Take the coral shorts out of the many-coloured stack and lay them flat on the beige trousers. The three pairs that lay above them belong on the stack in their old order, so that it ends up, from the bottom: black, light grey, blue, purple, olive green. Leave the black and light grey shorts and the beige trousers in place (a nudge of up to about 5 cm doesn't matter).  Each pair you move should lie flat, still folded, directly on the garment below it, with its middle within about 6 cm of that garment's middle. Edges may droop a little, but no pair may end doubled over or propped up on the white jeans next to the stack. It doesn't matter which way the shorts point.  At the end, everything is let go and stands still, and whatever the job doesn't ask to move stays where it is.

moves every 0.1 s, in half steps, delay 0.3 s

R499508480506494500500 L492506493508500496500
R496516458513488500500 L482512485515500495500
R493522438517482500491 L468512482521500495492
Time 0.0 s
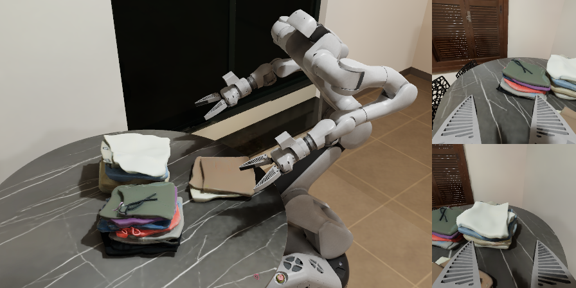C534 R486766705413537468467503594119e643713742 L531767585414539468465499594119e682710638

R490522428521478501491 L463514480526498492492
R488524417525472503490 L452514479531496492490
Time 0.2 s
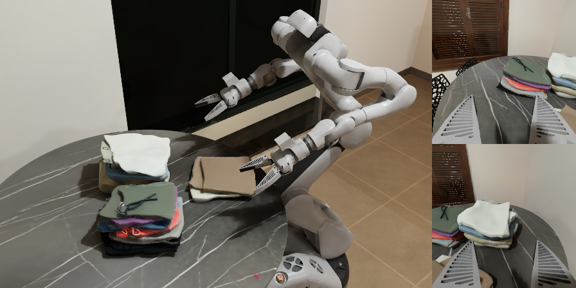C534 R486767703414538467464500593119e642714743 L530768583415542469465498594119e681712638

R487528408526470503494 L446512478532496493494e373652450
R486530399526466505490 L437510479534494493489e349642428
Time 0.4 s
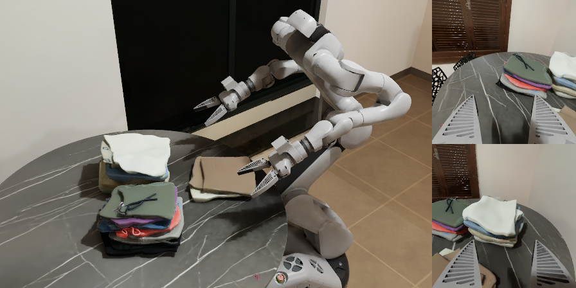C534 R485770696416541464458494591112e638719747 L528771581417548472464491593113e677721636

R483532394528464506493 L434514478535494491492
R482534391529462508489 L427520478536492490489e395554343
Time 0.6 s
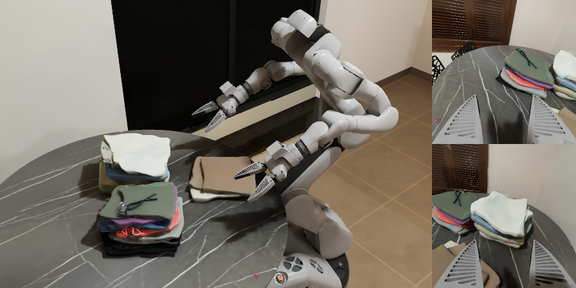C534 R484773688420544460449486585105e632727751 L525774578419554477462482591106e667735633

R476532389528460510492 L428532470544486484493e400530325
R474536389528458512488 L421538465552480480489e427480274
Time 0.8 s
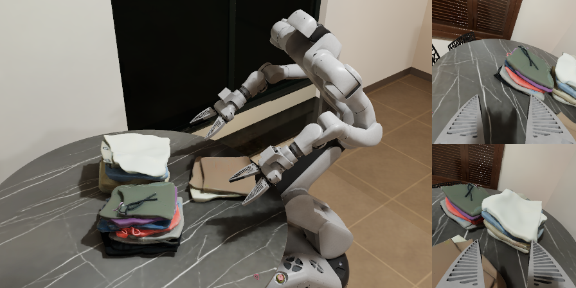C534 R484777677425548455440478577098e622736755 L520776577421559481459473587098e656746626

R469534391529458515492 L414542460558476476492e446420227
R469532393526460516489 L419556458561470471489e445378223
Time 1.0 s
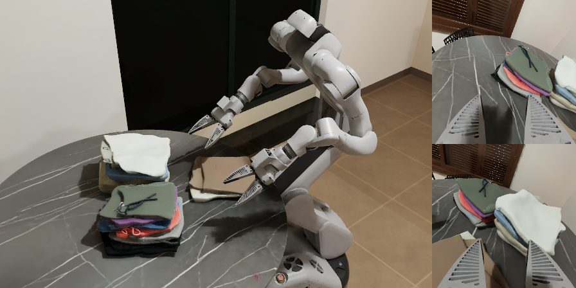C534 R483783662433552448428468561088e604747758 L514778577423562485457466584088e649750615

R463528395524460517492 L432572454560464464492e429362255
R465528398522460516489 L440572453550462467489e416372314
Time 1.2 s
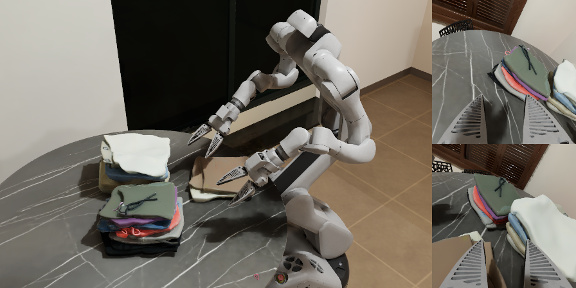C534 R483786653438554444422462550082e593751759 L507778577422562489456459580082e646749604

R464524400519462518493 L440556453537464473493e410400372
R465520404515464516490 L442530462527468484491
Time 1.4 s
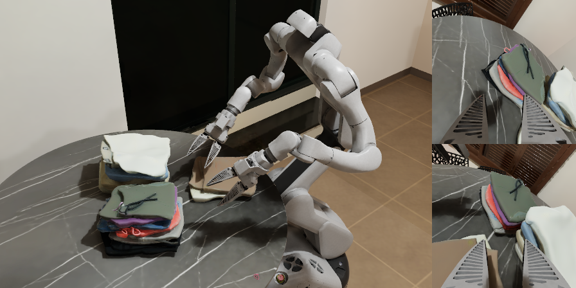C534 R482791641445557439417456534074e577755757 L499781577426568497449447568074e641742584

R468518407514464516494 L437512479522474491494
R471516415512468515492 L442510496521478495492e433472467
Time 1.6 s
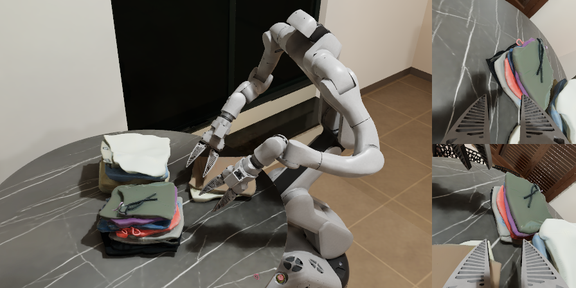C534 R481797628453560436415449514064e561756753 L492790575437577502433443548065e631730566

R474512420510470514495 L446502491518478496500
R480510431506474513494 L455502496516480497495
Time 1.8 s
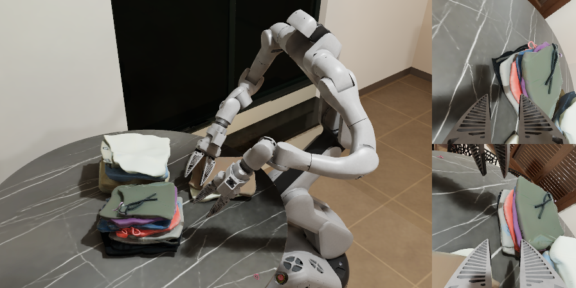C534 R479799621458562434416446503059e553756750 L488793574439579503428443539060e625727562

R483508443505480510500e465494462 L460502500513484498500e457490489
R493504468502488505500 L477498500509490499500e476490491
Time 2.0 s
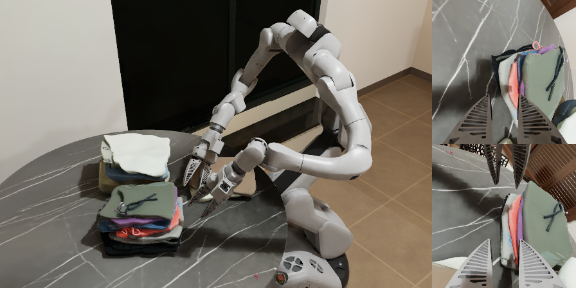C534 R478802613463563432419443491054e545755746 L483795574441580504424442530055e619725559

R498496487 L488490491
L497496501
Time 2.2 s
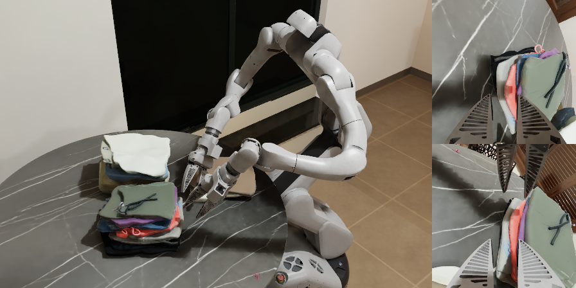C534 R476804607466563430422440483050e541755743 L479796574441581505422442522052e614724558

hold
hold
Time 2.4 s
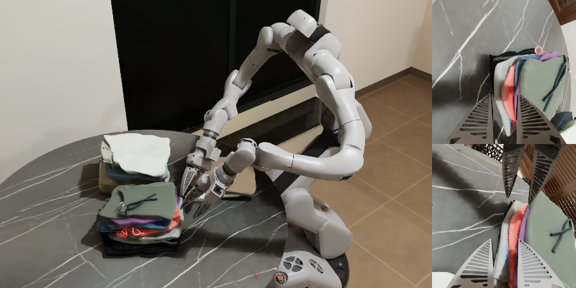C534 R475804604468563429424439480050e539754740 L477795573441581505421441518051e612724557

hold
hold
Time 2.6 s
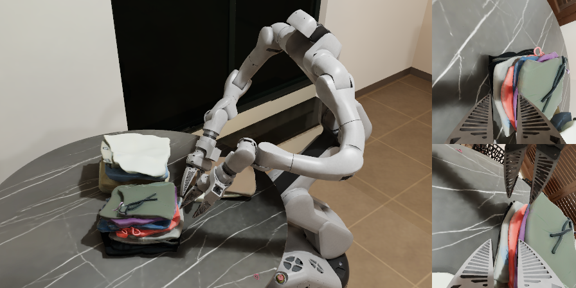C534 R475804604468563429424439480050e539754740 L477795573441581504421441518051e612724557

hold
R490506481500500500486 L478508501500500500486
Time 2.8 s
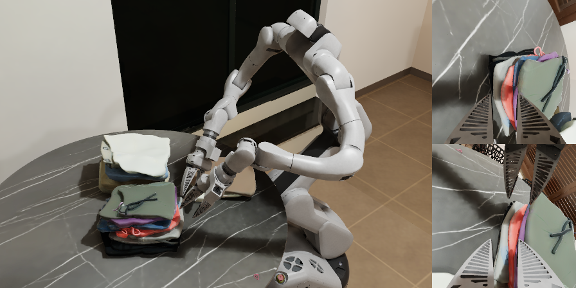C534 R475803604468563429424439480050e539754740 L477795574441581505421441518051e612724557

R479512463500502500486 L458516500500502500486
R478510449498500499480 L443510494499502502481e446490491
R477508447497500501487 L438504488497500503487e444482490
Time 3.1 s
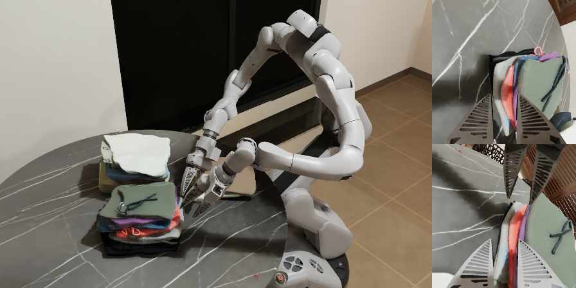C534 R475804603468563429424439480045e539754740 L476796574442581505421442517047e611724557

R473508463497500501495 L442494483497498503494
R470506476 L445492488
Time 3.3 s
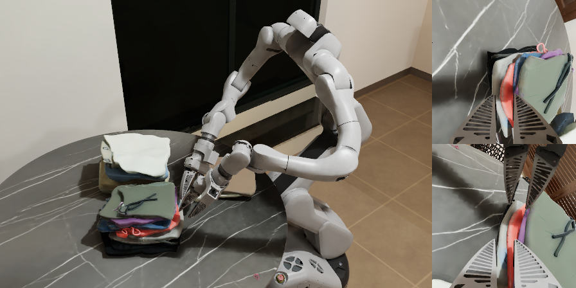C534 R473806600468563430423439480031e538755736 L473799576443582507420442517032e606724557

R471506487 L455496496
R470502489 L462498495e467476490
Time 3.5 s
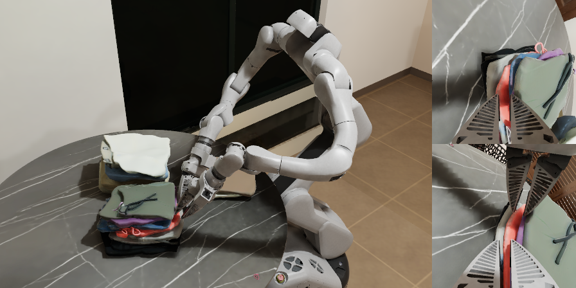C534 R470807596467563429424439481020e536754732 L468800575443582506420443518021e601723556

R478500490 L470498494e473468486
R481500493 L473488486
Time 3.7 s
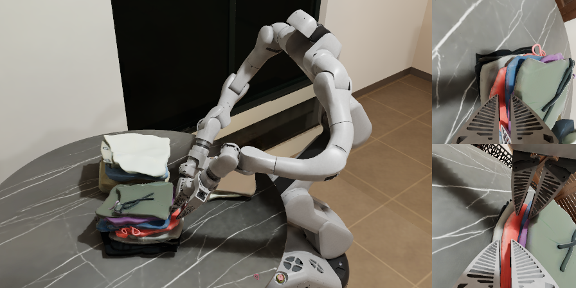C534 R467809594468563429424439480021e535754729 L463801574443582507420442517021e597723557

R500500500 L500500500500500500500
R500500500500500500500 L500500500
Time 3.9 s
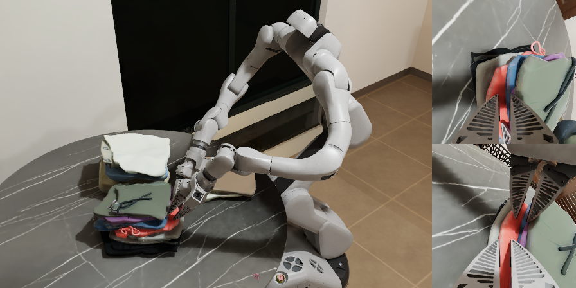C534 R465809593468563429424439480021e534754728 L461801575443582507420443517021e594723557

R508498503 L503510503
R508498503 L497506501
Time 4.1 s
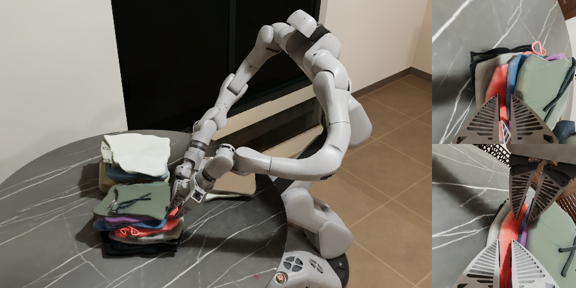C534 R464809592468562429424439480022e534753727 L461802575443582507420443517021e594723557

R506500502 L498500495
R501504503 L498500495
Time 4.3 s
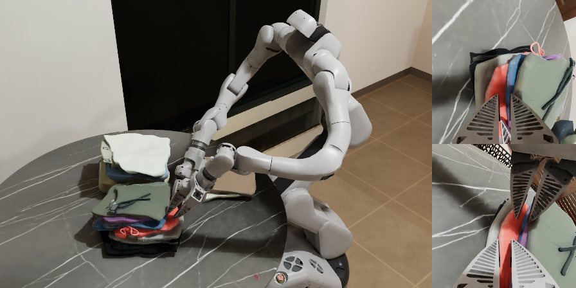C534 R465809592468562429424438480022e534753728 L461802576443582507420443517021e594723557

R501504503 L498500495
R501504503 L498500495
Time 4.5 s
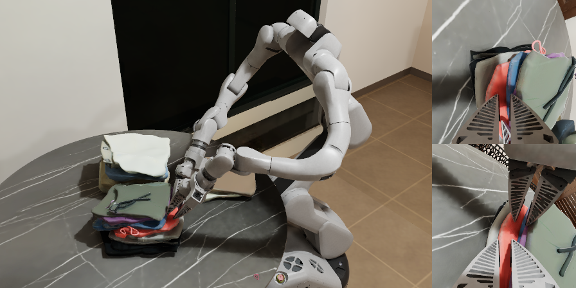C534 R465808592468562428424438480022e534753728 L461802576443582508420443517021e594724557

R501504503 L498500495
L500500494
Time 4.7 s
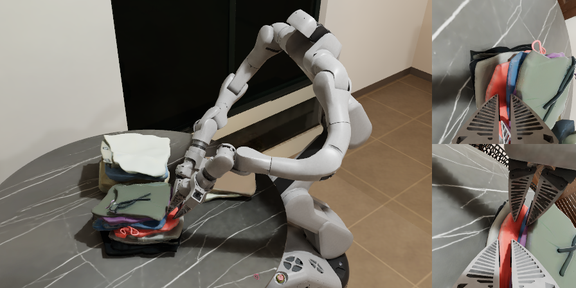C534 R465808592468562428424438480022e534753728 L461802576443582508420443517021e594724557

L499500496
hold
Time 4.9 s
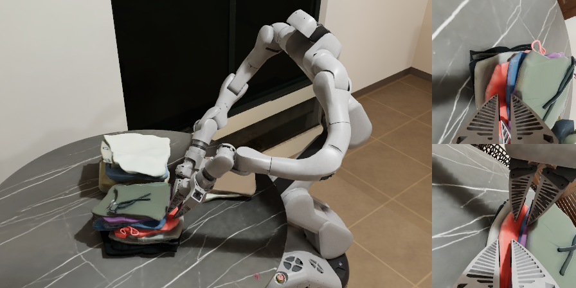C534 R465808593468562429424438480022e534754728 L461802576443582507420442517021e594724557

hold
hold
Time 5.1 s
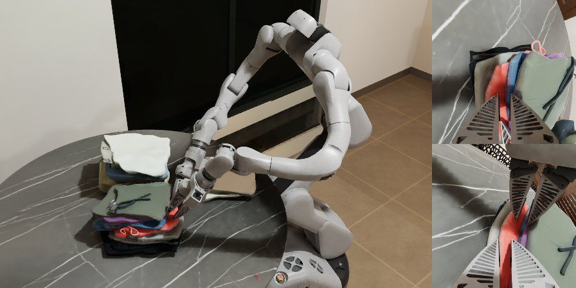C534 R465809593468562429424439480022e534754728 L461802576443582507420442517021e594724557

hold
L497496490497502501500
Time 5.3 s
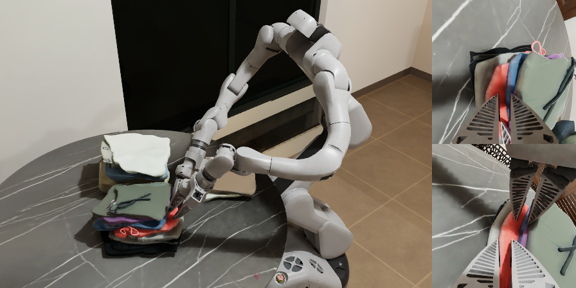C534 R465809593468562429424439480022e534754728 L461802576443582507420442517021e594724557

L494492481495506502500
L487488483495504502500e489468483
L482484485e480464484
L477474487
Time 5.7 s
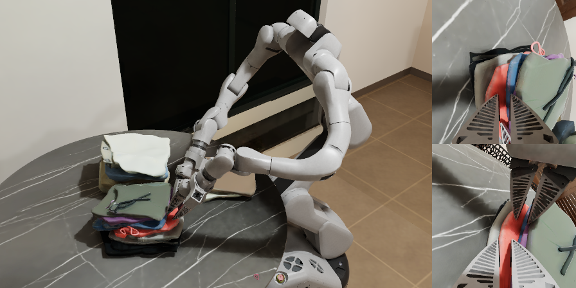C534 R465809593468562429424439480022e534754728 L460802575442581507421442518021e594723557

L473476492
L478484503
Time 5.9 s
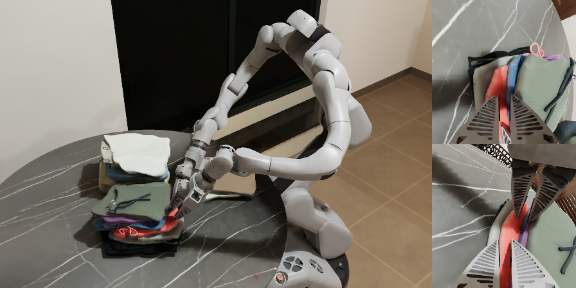C534 R465809593468562429424439480022e534754728 L460802573442581505421443521021e593721556

L484488509e480472491
L488490510e481466489
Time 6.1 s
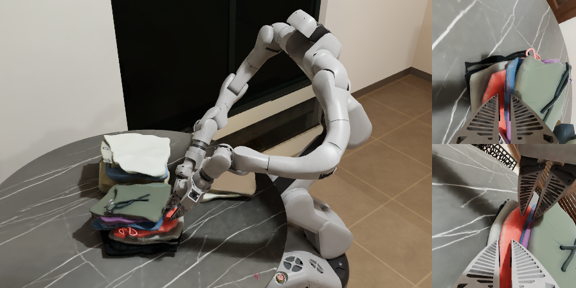C534 R465809593468562429424439480022e534754728 L457800571442581504421442521021e591718555

L485478499
L496488501
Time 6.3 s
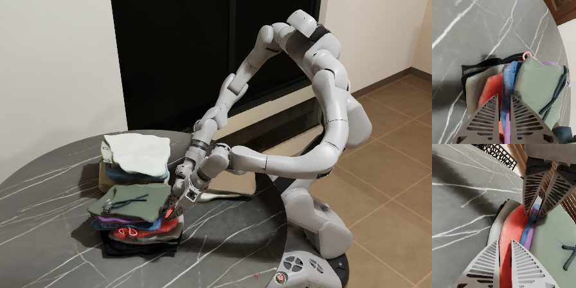C534 R465809593468562429424439480022e534754728 L456799570442581504421442521021e589717555

L505500508
L509504510e501478492
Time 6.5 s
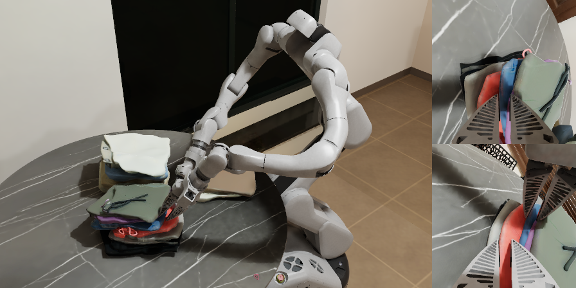C534 R465809593468562429424439480022e534754728 L455799571442581505421442521021e588715554

L511506510e500474489
L503492499
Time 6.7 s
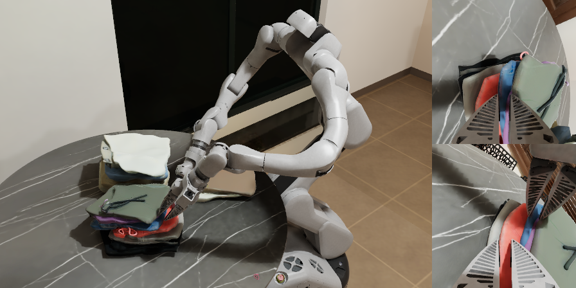C534 R465809593468562429424439480022e534754728 L454798570441581504421442521021e588714553

L499492504
L500498511
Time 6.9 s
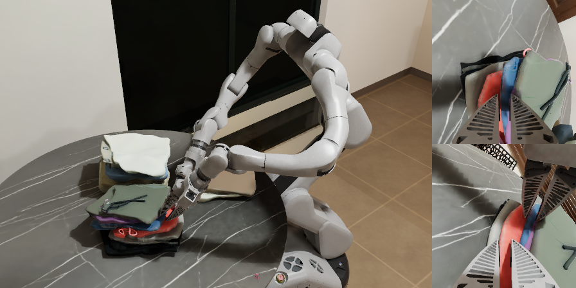C534 R465809593468562429424439480022e534754728 L456799571442581505421442521021e588712553

L502500511
L502500511
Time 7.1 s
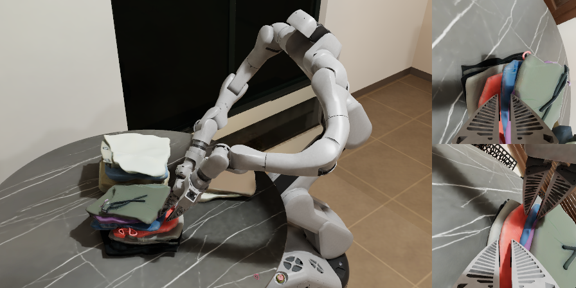C534 R465809593468562429424439480022e534754728 L456799570441581504421442521021e588711552

L502500511
L502500507
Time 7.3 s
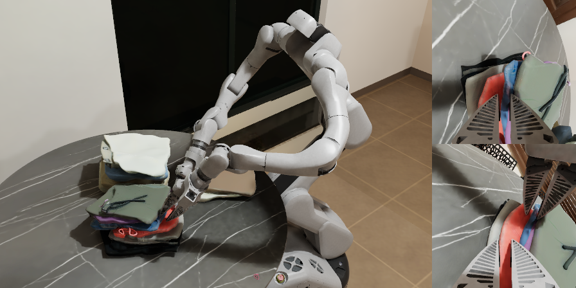C534 R465809593468562429424439480022e534754728 L455798570441581504421442521021e588711552

L501500504
hold
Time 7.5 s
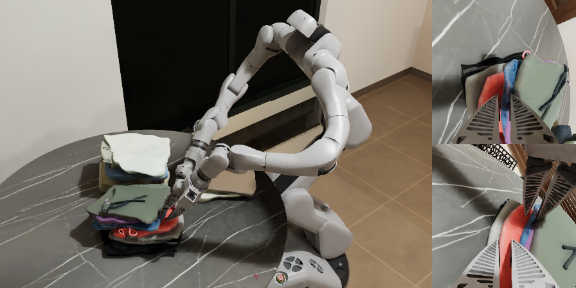C534 R465809593468562429424439480022e534754728 L456799570442581505421442521021e588711552

hold
hold
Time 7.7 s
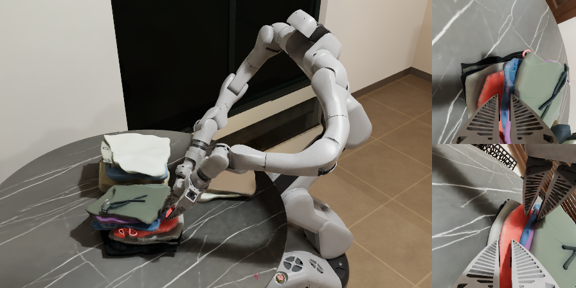C534 R465809593468562429424439480022e534754728 L456799571442581505421442520021e588711552

hold
hold
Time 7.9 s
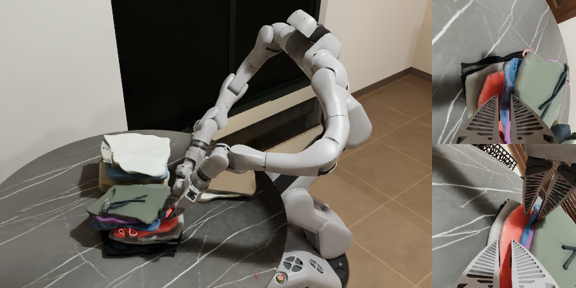C534 R465809593468562429424439480022e534754728 L456799571442581506421442520021e588711552

L492500499
L485502499
L482496498
L479490494
L478486496e477480498
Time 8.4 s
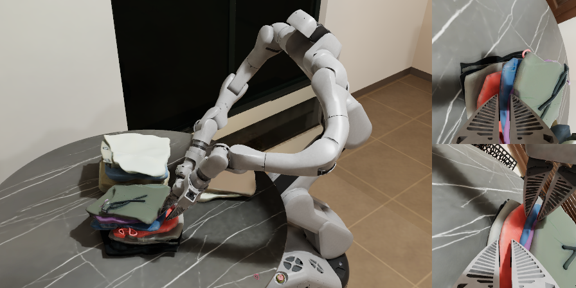C534 R465809593468562429424439480022e534754728 L455799571442581506421442520021e587711552

L480488497e478476496
L479480493
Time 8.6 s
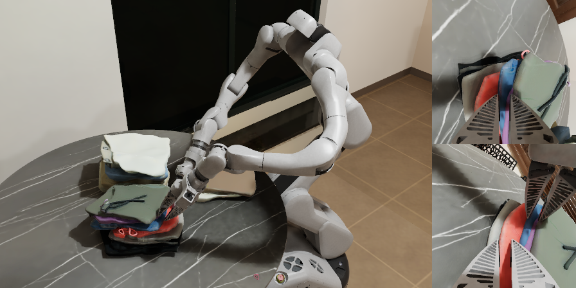C534 R465809593468562429424439480022e534754728 L453798570442581506421442519021e586711553

L486486497
L499498504
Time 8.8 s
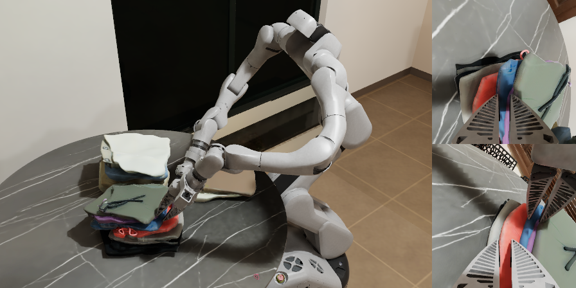C534 R465809593468562429424439480022e534754728 L452799571443582506420443520021e584709553

L505504504
L509508505e502486494
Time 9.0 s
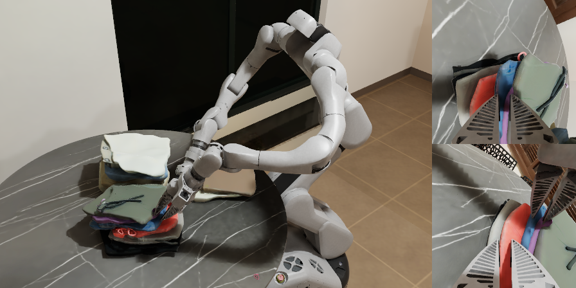C534 R465809593468562429424439480022e534754728 L451797570442581505421442520021e583708552

L509508503e500484494
L501494492
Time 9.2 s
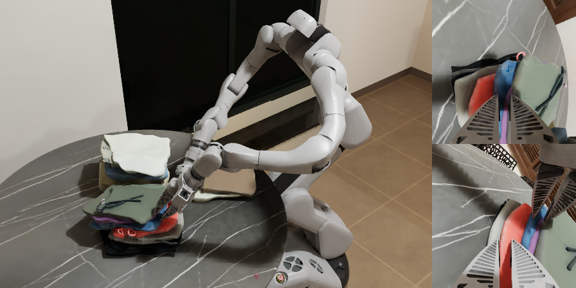C534 R465809593468562429424439480022e534754728 L451797570442581506421442520021e583708552

L499496496
hold
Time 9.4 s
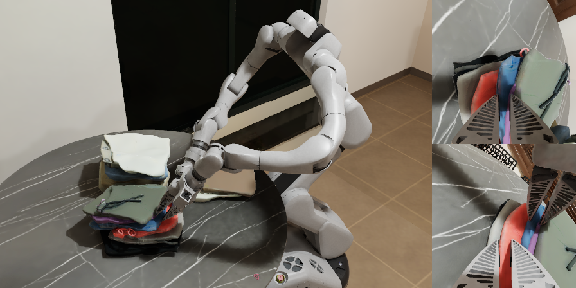C534 R465809593468562429424439480022e534754728 L452799572442581506421442520021e583707552

hold
hold
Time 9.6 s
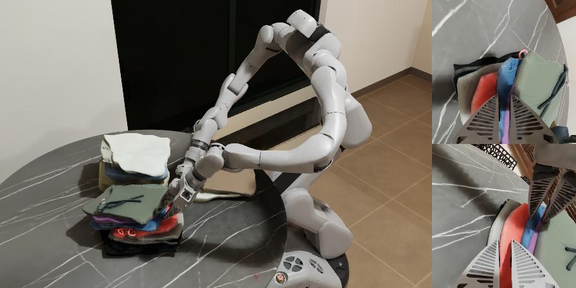C534 R465809593468562429424439480022e534754728 L452798571442581506421442520021e583706552

hold
hold
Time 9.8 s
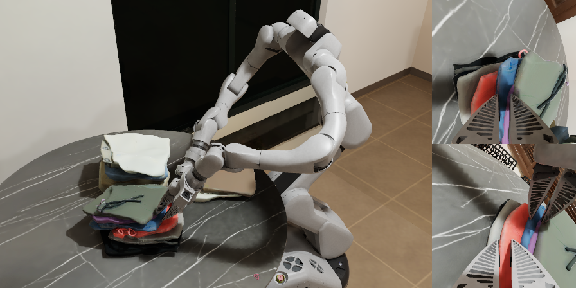C534 R465809593468562429424439480022e534754728 L452798571442581506421442520021e583706552

R490498498 L498506493496506499500
R480498497 L496510488494510500500
R479496494 L486504491493508502500
R483496494 L482502491495504502500
R485500495 L482502496
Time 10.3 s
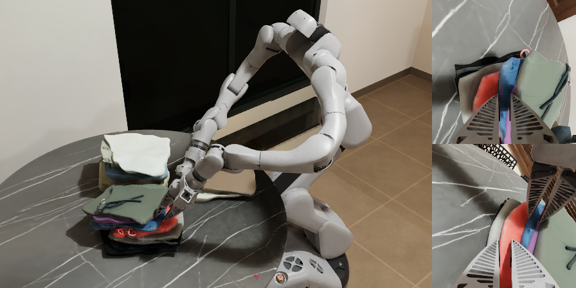C534 R464809593468563429424439480022e534753728 L452799571442581507421442522021e583706552

R485502499 L484502496
R487502502500504500477 L488500498496502501479e487492502
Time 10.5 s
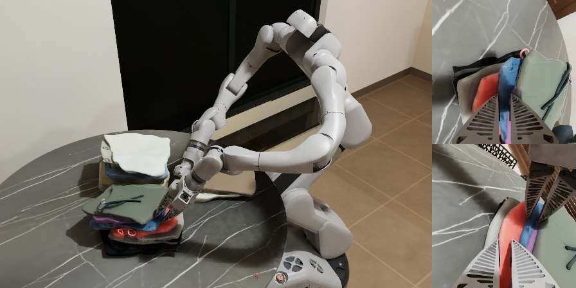C534 R463809593469563429424439480022e533753727 L451800570442581507422443524021e582706552

R489500502500504500477 L492498499496502501479e492490499
R489500502500504500478 L492494497497502501481
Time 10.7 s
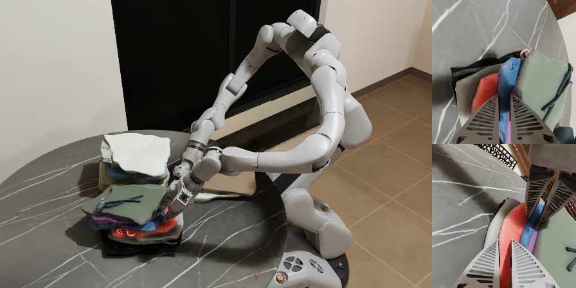C534 R463810592469563429424439479022e533753727 L450801570442581507422443523021e581706552

R488500504499502502479 L496496499499500502481
R488500504500502500479 L496496499499500502481
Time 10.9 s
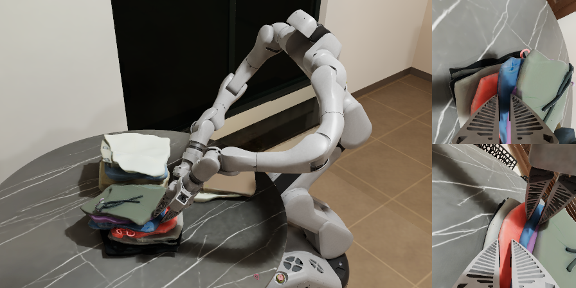C534 R463810592469563429424439480021e533753726 L449801570443582506422443525021e579706552

R492492505501502496490 L500484500499500496490
R494482506503502492490 L503470499498498489490
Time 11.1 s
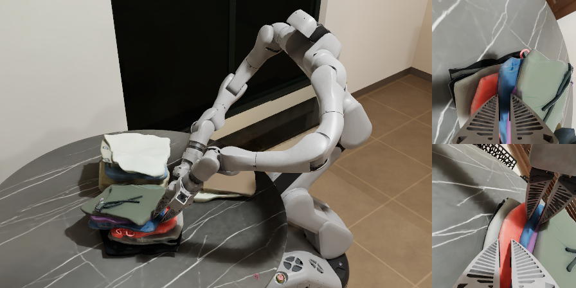C534 R463809591469562429424439480021e533753726 L449801570442582506422443525021e579705552

R502470507504502489490 L511456498497496484490
R510464508505502487490 L521448495498494482490
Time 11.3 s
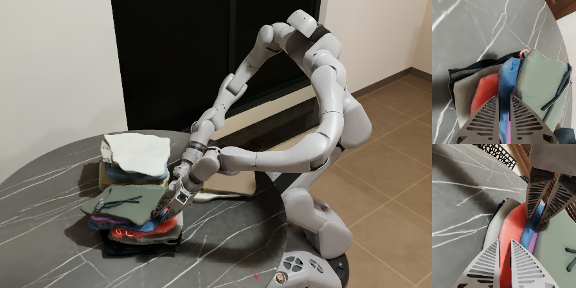C534 R463809591469563428423439480021e533753726 L449800570443582506422443525020e579705552

R508476503501502492482 L513466494499496491490
R500488500499502497483 L499482496e495480496
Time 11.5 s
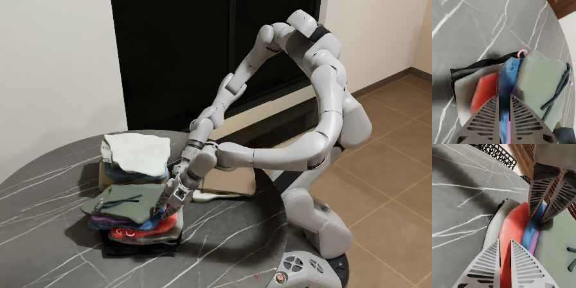C534 R463807592470564429422441479019e531752726 L450797570447584505419447525019e577703552

R496496501500500500483 L498494495e496484499
R496496499500500500483 L496488494
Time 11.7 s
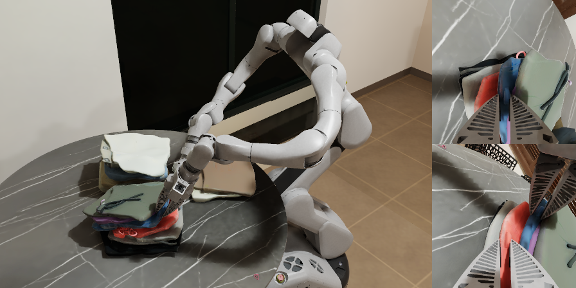C534 R464805593473567431419445479017e530751725 L452793570451587504416452524019e576701552

R498496499 L496492494
R498496499 L497496497
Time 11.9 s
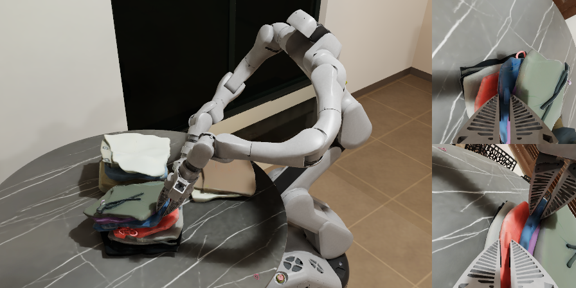C534 R464804593473567431419445479017e530751725 L453793570452588503415452524018e576700552

R498496499
hold
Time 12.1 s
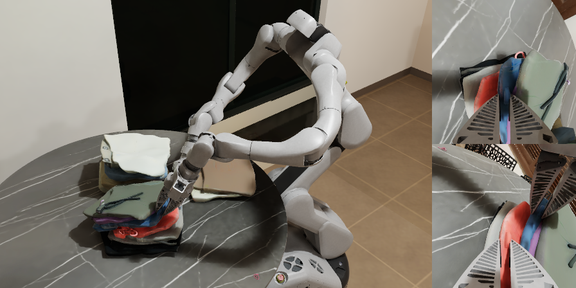C534 R464804593473567431419445479017e530751725 L452792570452587503415452524018e576699552

hold
hold
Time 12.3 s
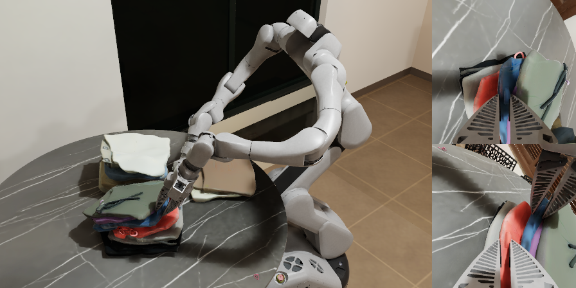C534 R464804593473567431419445479017e530751725 L452792570451587503416452524018e576699552

hold
R521500501 L518498498
R544500501 L534498500
R567506503 L542500500
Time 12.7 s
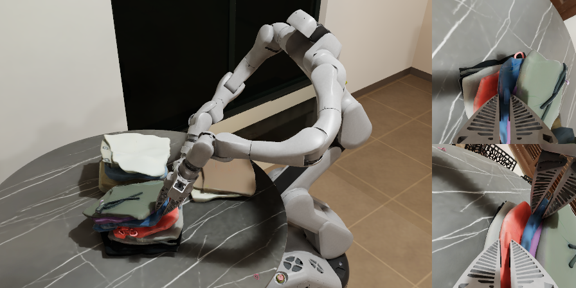C534 R464804593473567431419445479017e530751725 L452792570451587503416452524018e576699552

R580506503 L544502503
R599506502 L526502503e516480491
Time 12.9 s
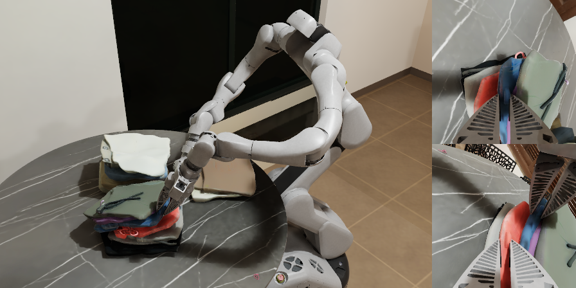C534 R466803593473566430419445480017e531752726 L454792569451587503415452523018e578699551

R607504503501496498490 L509502503e501480496
R612504507 L496488499
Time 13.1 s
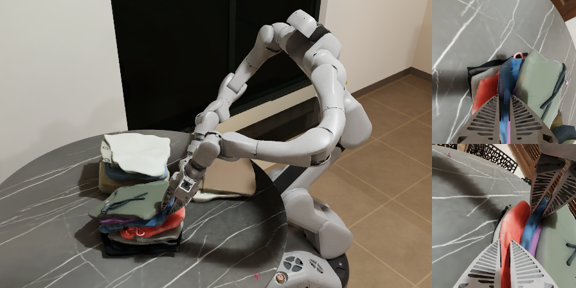C534 R472803593472566431419445480016e533753727 L458792569451587503415452523018e581698550

R615502512 L494490500
R612502530500492500490
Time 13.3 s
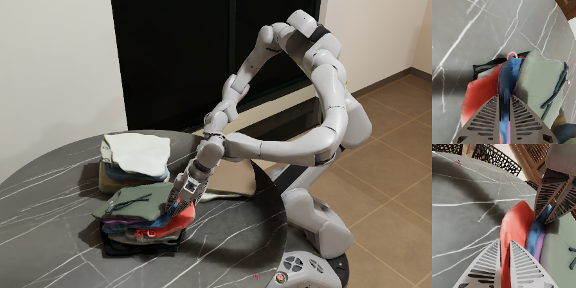C534 R485802593473567430419445479016e538755730 L461793569452588503415453523018e583696549

R604502548500484500490
R585508576500476500490
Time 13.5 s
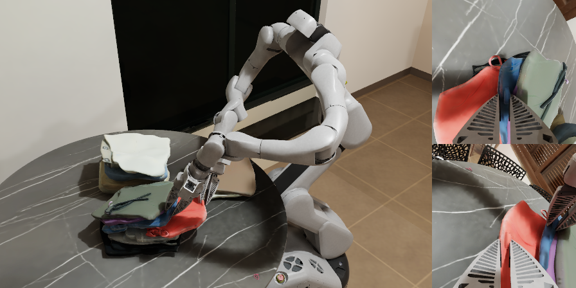C534 R493802594474567430419445478016e541756731 L461792569452587503415452523018e583695549

R575508591501470498490e516472621 Le492484499
R557512606503466499490 L511508500e508484496
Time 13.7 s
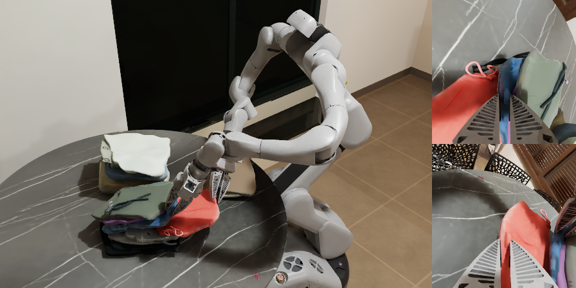C534 R504801597476566429420445476016e544757737 L461792569452587503415452523018e583695549

R553514613503462499490 L521506495501502504490
R538514618504462501490 L539532493502502507490
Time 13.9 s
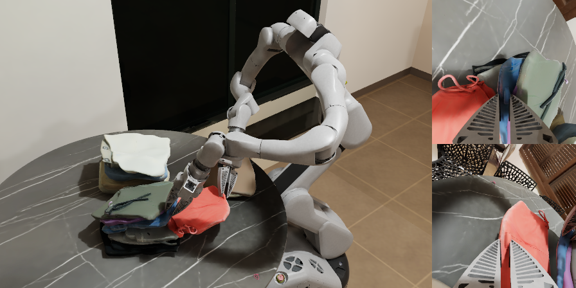C534 R511801604482566427423445469016e545755747 L461793569452588503415452523018e583695549

R529514621504462501485 L551550495501502509490
R523516623504462499486 L550560497499504508490
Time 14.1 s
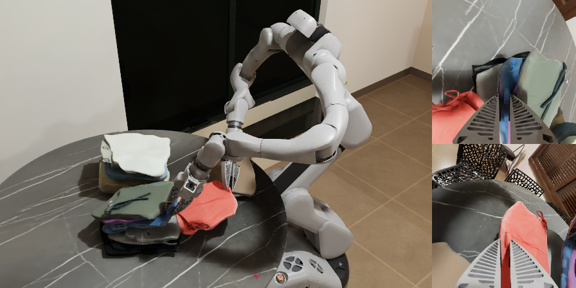C534 R517801614492566425427445460015e545750759 L461792569450587503416451524018e584693548

R516518627504464499486 L545566493499504508490
R509518629504466499490 L531556492497504508490
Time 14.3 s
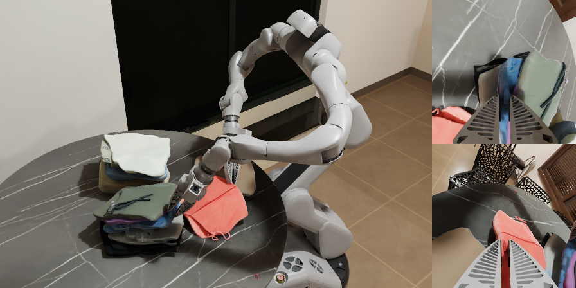C534 R520800624502565424433444450014e543741771 L464794569447585505418447523018e588693547

R504512625502466501492e501440539 L524548494498504506490
R498506618502468501492e502460524 L516530497
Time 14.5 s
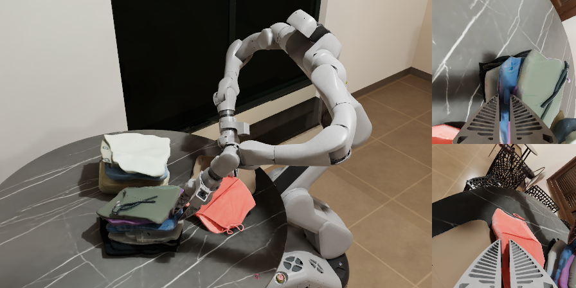C534 R522801636512566425441444442011e541732779 L467799569443582506421444523018e592694547

R514514620503470497492 L515520499
R507510605503474499492 L513516500
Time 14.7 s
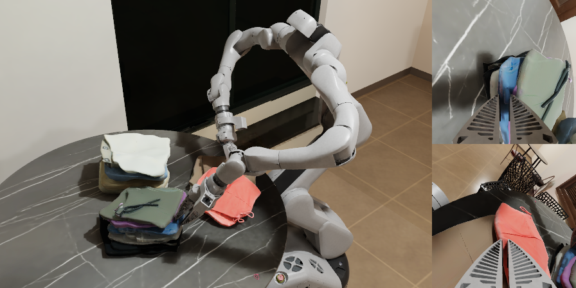C534 R522801648521566428449444435008e539724784 L469803568441580506423441524018e594695547

R499506591501478498492 L511514500e506512502
R496504571498482499492e502512494 L511514500e506512502
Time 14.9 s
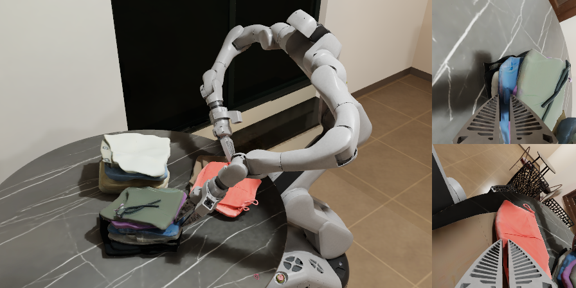C534 R522802659528566431456445429008e539720786 L469804568439579507424440523018e595695547

R498510559498484499492e507522492 L516522502
R511520546499488497492 L508512501
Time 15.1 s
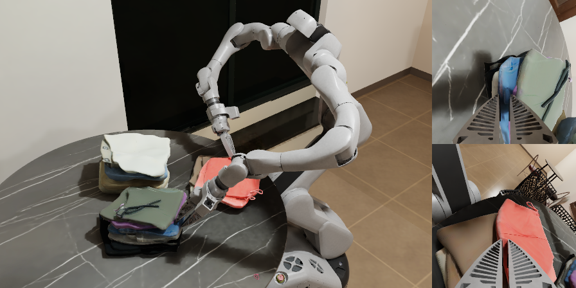C534 R522803669535567434463445425008e539718787 L469804568439579507424440524018e595695547

R507518539498490499492 L503504499
R503516533497492501492 L503502497
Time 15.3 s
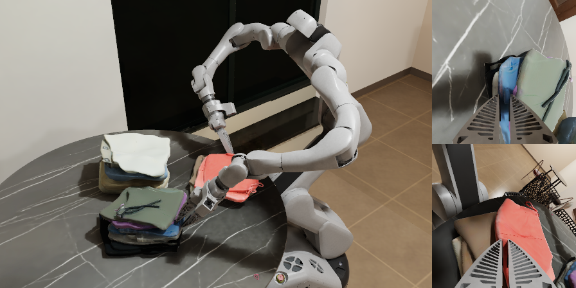C534 R520802676538567436468444423008e538718787 L470805568440579507424440524018e596696547

R503516527496494501492e510528489
R505510515e510524491
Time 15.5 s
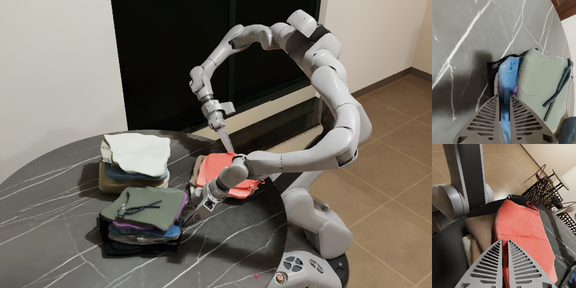C534 R521804680541566437471444422008e539720786 L471806568440580507424440525018e596696547

R516512508
R511506506
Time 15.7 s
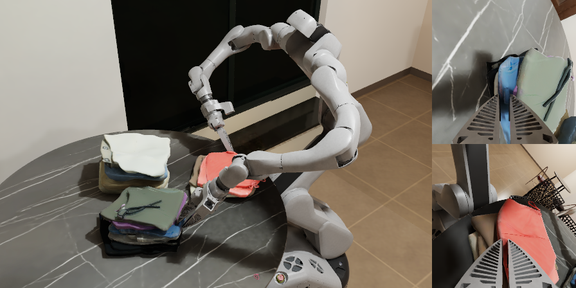C534 R520805683541566437473443423008e539722785 L471806568440580507424440525018e596697547

R509504505
R508504503
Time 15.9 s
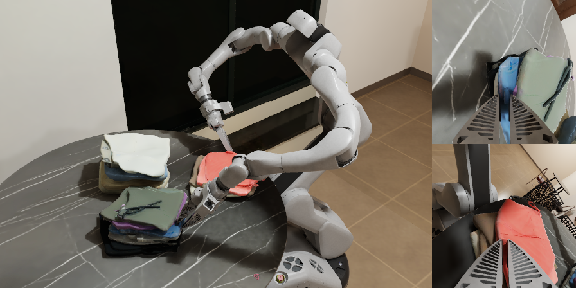C534 R520806684542565437473442423008e540724785 L471806568440580507424440525018e596697547

R508504503
R506504502
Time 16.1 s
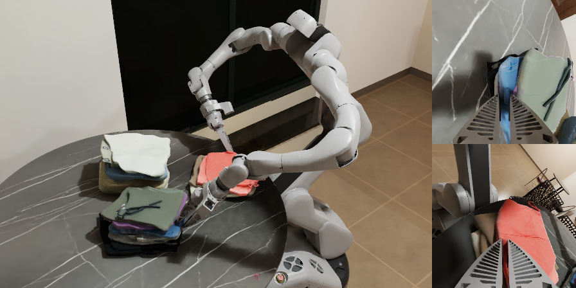C534 R520806684542565437473442423008e540724785 L471806568440580507424440525018e596697547

R506502502
hold
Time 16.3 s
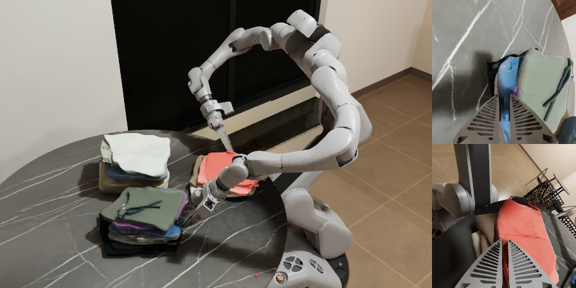C534 R520806684542565437473442423008e540724785 L471806568440580507424441525018e596697547

hold
hold
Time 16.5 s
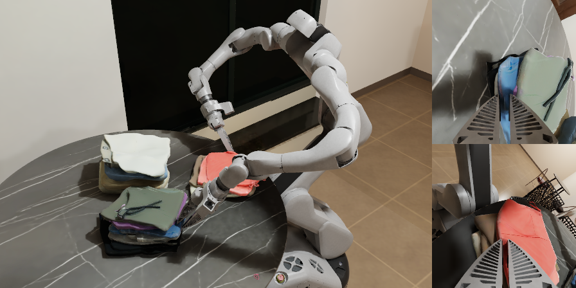C534 R521806685542565437473442423008e540724785 L471806568440580507424441525018e596697547

hold
R489496502500496500492
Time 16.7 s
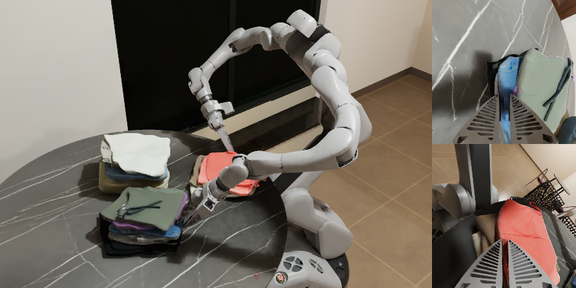C534 R521806685542565437473442423008e540724785 L471806568440580507424441525018e596697547

R475492504500492500492
R456486497499492502492
R444484495499492502492
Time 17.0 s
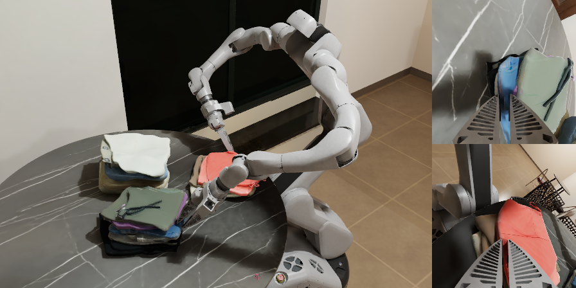C534 R521807685543565437474443422008e540724784 L471806568440580507424441525018e596697547

R443490494497490501492
R439496493497490503492
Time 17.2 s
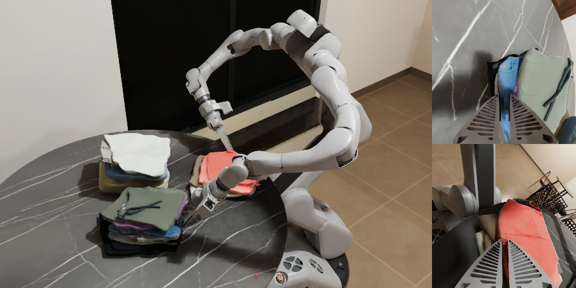C534 R520806686546565440476443421008e538726782 L471806568440580507424441525018e596697547

R444498490497492503492
R452500491497494503492
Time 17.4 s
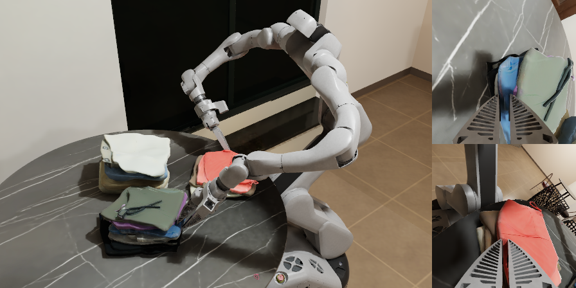C534 R516806687548565442479444420008e534728778 L471806568440580507424441525018e596697547

R469498491
R482496491e480490491
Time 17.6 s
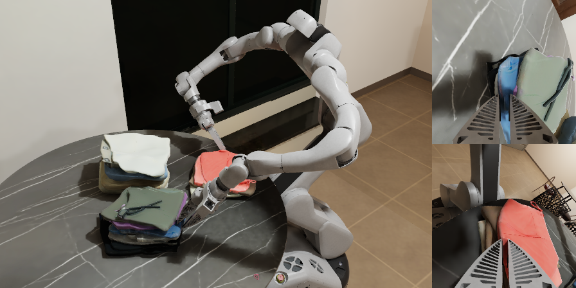C534 R511807688550565443482444419008e529731772 L471806568440580507424441525018e596697547

R493496495e487490500
R488494498
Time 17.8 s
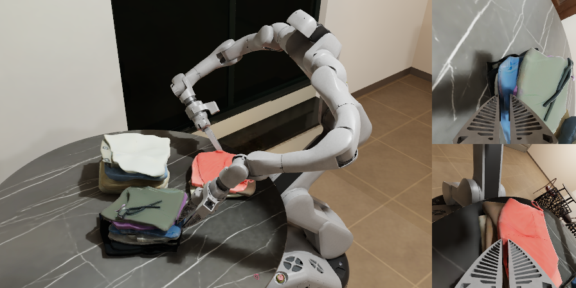C534 R507807687551565444485443419008e526732768 L471806568440580507424441525018e596697547

R492496497
R492496497
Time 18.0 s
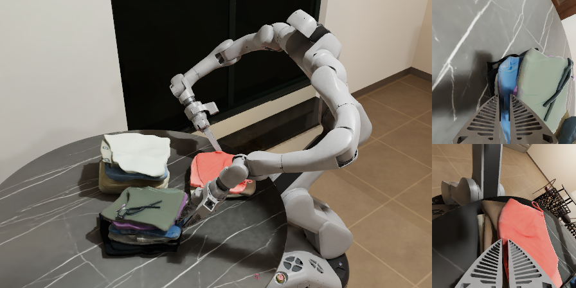C534 R507807687551565444485443420008e525732768 L471806568440580507424441525018e596697547

R497498497
hold
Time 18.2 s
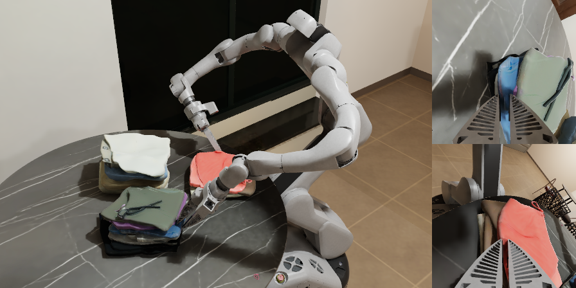C534 R507807687551565444485443419008e525731768 L471806568440580507424441525018e596697547

hold
hold
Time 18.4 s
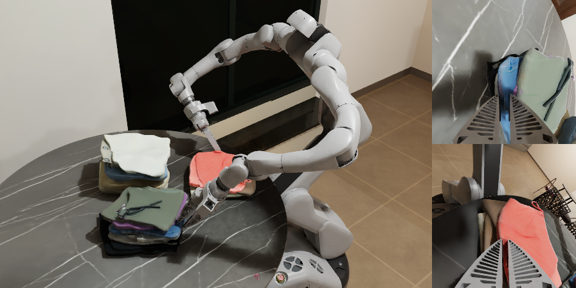C534 R506807687551565444485443419008e524731768 L471806568440580507424441525018e596697547

R498500499500500500517 L500500500500500500514
R500500500501500498517 L500500500500500500508
R501500498501500498514 L498500499500500500507
L495496502
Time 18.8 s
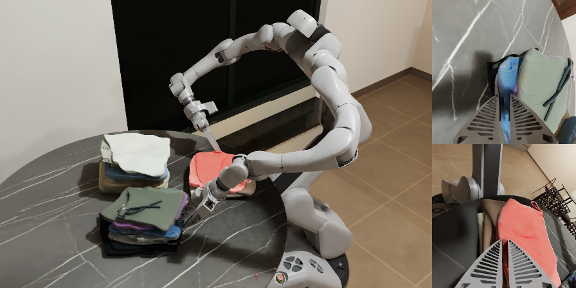C534 R506807687551565444485442420009e524731768 L471806568440580507424441525018e596697547

L494496504
L496496505
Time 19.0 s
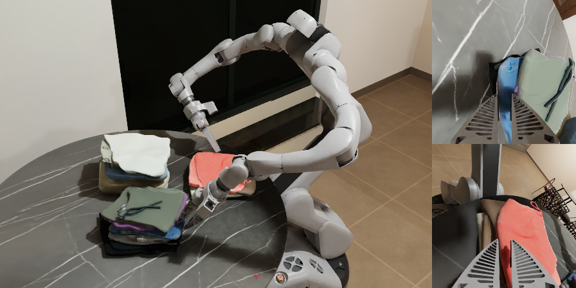C534 R506806686551565444484443420023e524731768 L472807568441580506423441525025e596697547

L497496503
R491488512500500500506 L508480501500500500505
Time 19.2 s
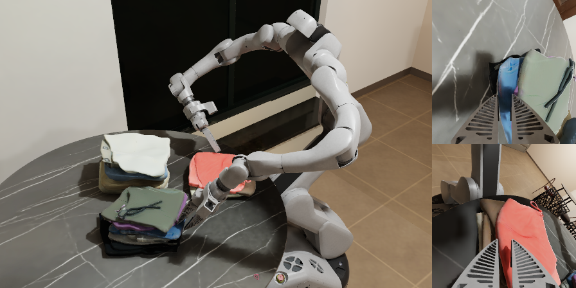C534 R506806686551565444484443420023e524731768 L472807568441580506423441525025e596697547

R481474523500500500506 L522466499500500500505
R465446538499500502518 L536438494500500500519
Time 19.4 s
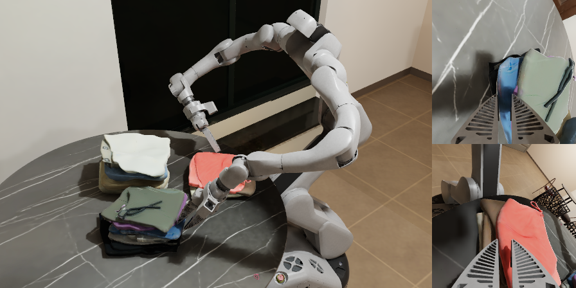C534 R506807686551565444484443420023e524731768 L471806568441580506423441525025e596697547

R456426544499500502516 L547418494503498499517
R458414544501498503524e485448529 L545404493503496499524
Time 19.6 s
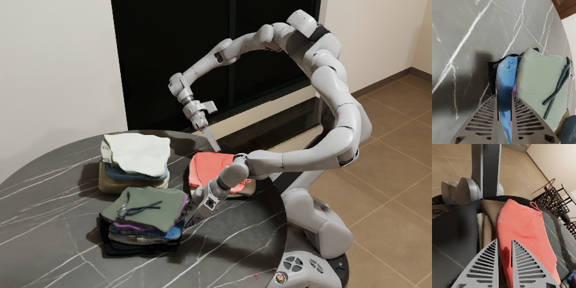C534 R505805687551565444484443420027e523730768 L472804568440580506424441526028e597695547

R467410539499498502517 L541400493503498499517
R467436522498500506508 L547472506503500492509
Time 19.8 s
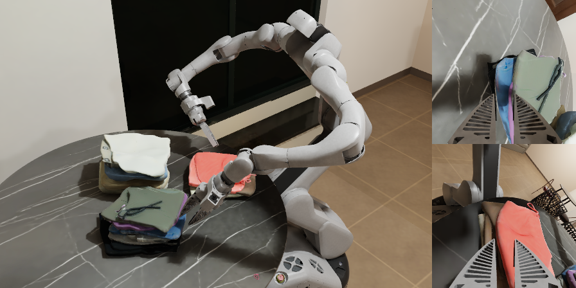C534 R502799691551564443483443420039e522727770 L476797568440580506424441527040e602690547

R476472508498498506500 L553524519507500488500e527508508
R497496501 L544542520509498488500
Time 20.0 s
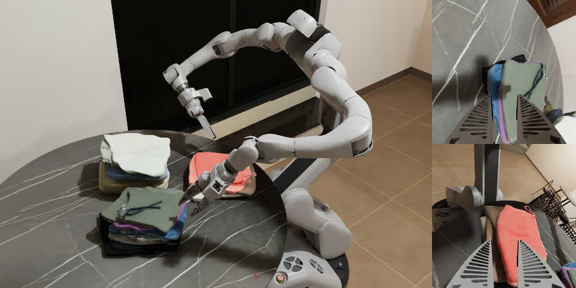C534 R500791695552564444483444419054e521722772 L476782565437578505426438527055e608685547

L522526514506498494500
L510508508
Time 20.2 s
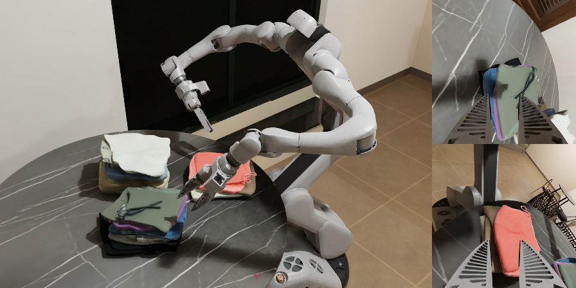C534 R497786697551566444484443419058e519717774 L478778565437578504426439528059e611684548

L506504506
L506508506
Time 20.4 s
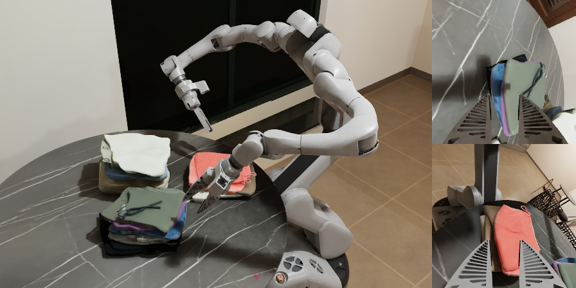C534 R496786697550566444484444419058e519717774 L481781566440579505424441527059e613685548

L504506506
L503500503
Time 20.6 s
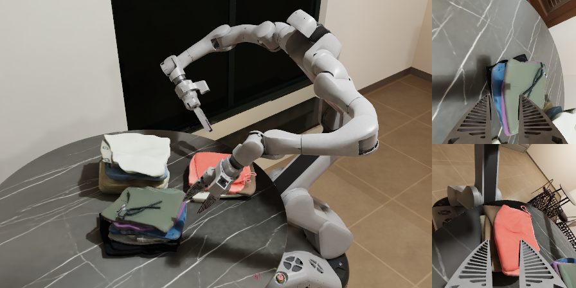C534 R497785697551566444484443419058e519717774 L481781566440579505424441527059e613685548

hold
hold
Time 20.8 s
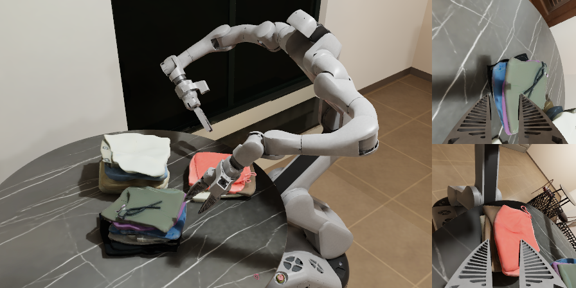C534 R497785697551566444485443419058e519717774 L482782567440580506424441526059e613685548

hold
hold
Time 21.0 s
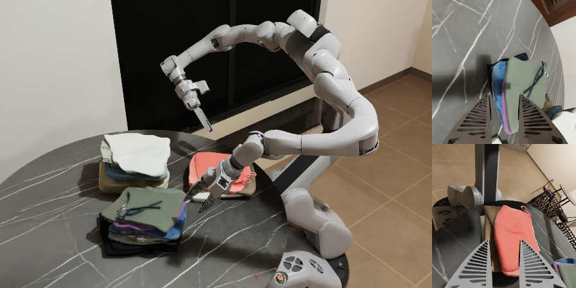C534 R497785697551566444485443419058e519717775 L482782567440580506424441526059e613685548

hold
hold
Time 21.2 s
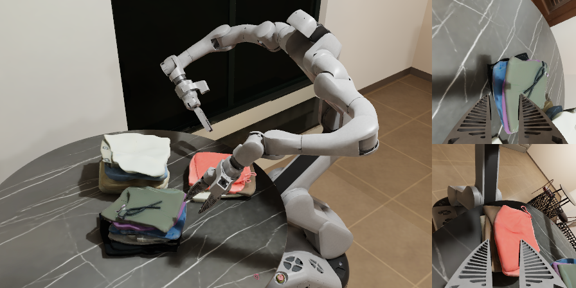C534 R497785697551566444485443419058e519717775 L482782567440580506424441525059e613685548

hold
hold
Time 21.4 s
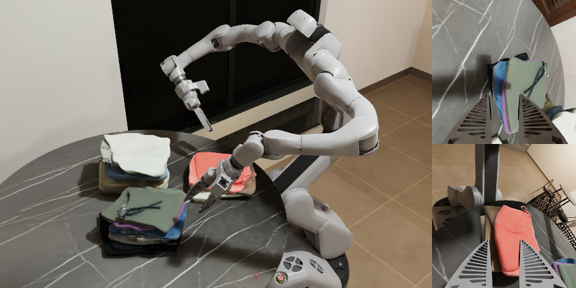C534 R497785697551566444485443419058e519717775 L482782567440580506424441525059e613685548

hold
hold
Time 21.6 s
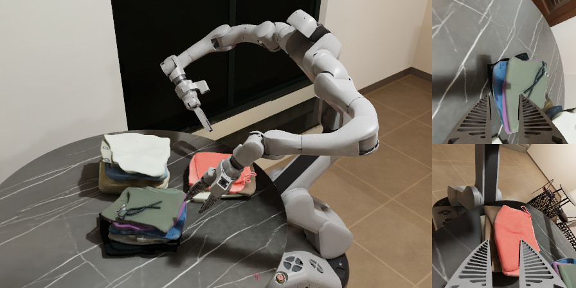C534 R497785697551566444485443419058e519717775 L482782567440580506424441525059e613685548

hold
hold
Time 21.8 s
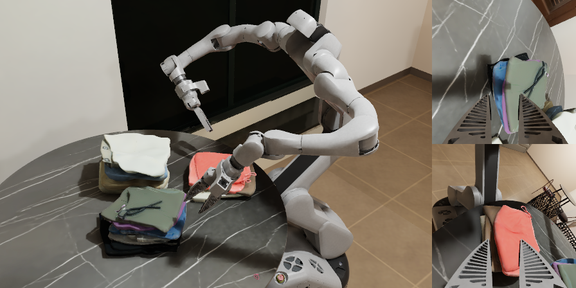C534 R497785697551566444485443419058e519717775 L482782567440580506424441525059e613685548

hold
hold
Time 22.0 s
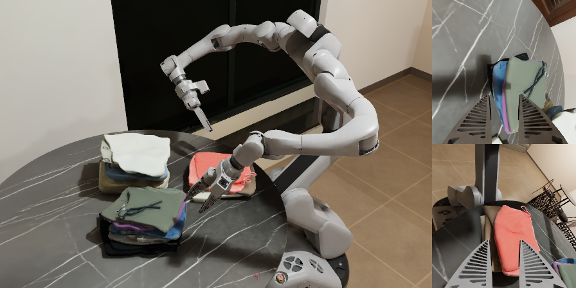C534 R497785697551566444485443419058e519717775 L482782567440580506424441525059e613685548

hold
hold
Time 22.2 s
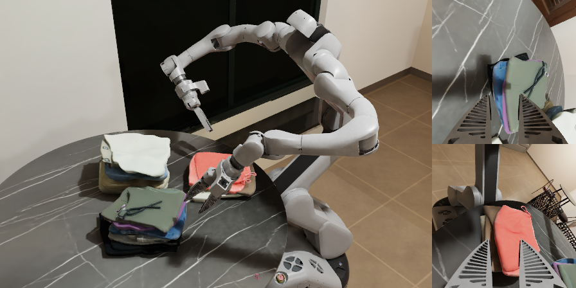C534 R497785697551566444485443419058e519717775 L482782567440580506424441525059e613685548

done
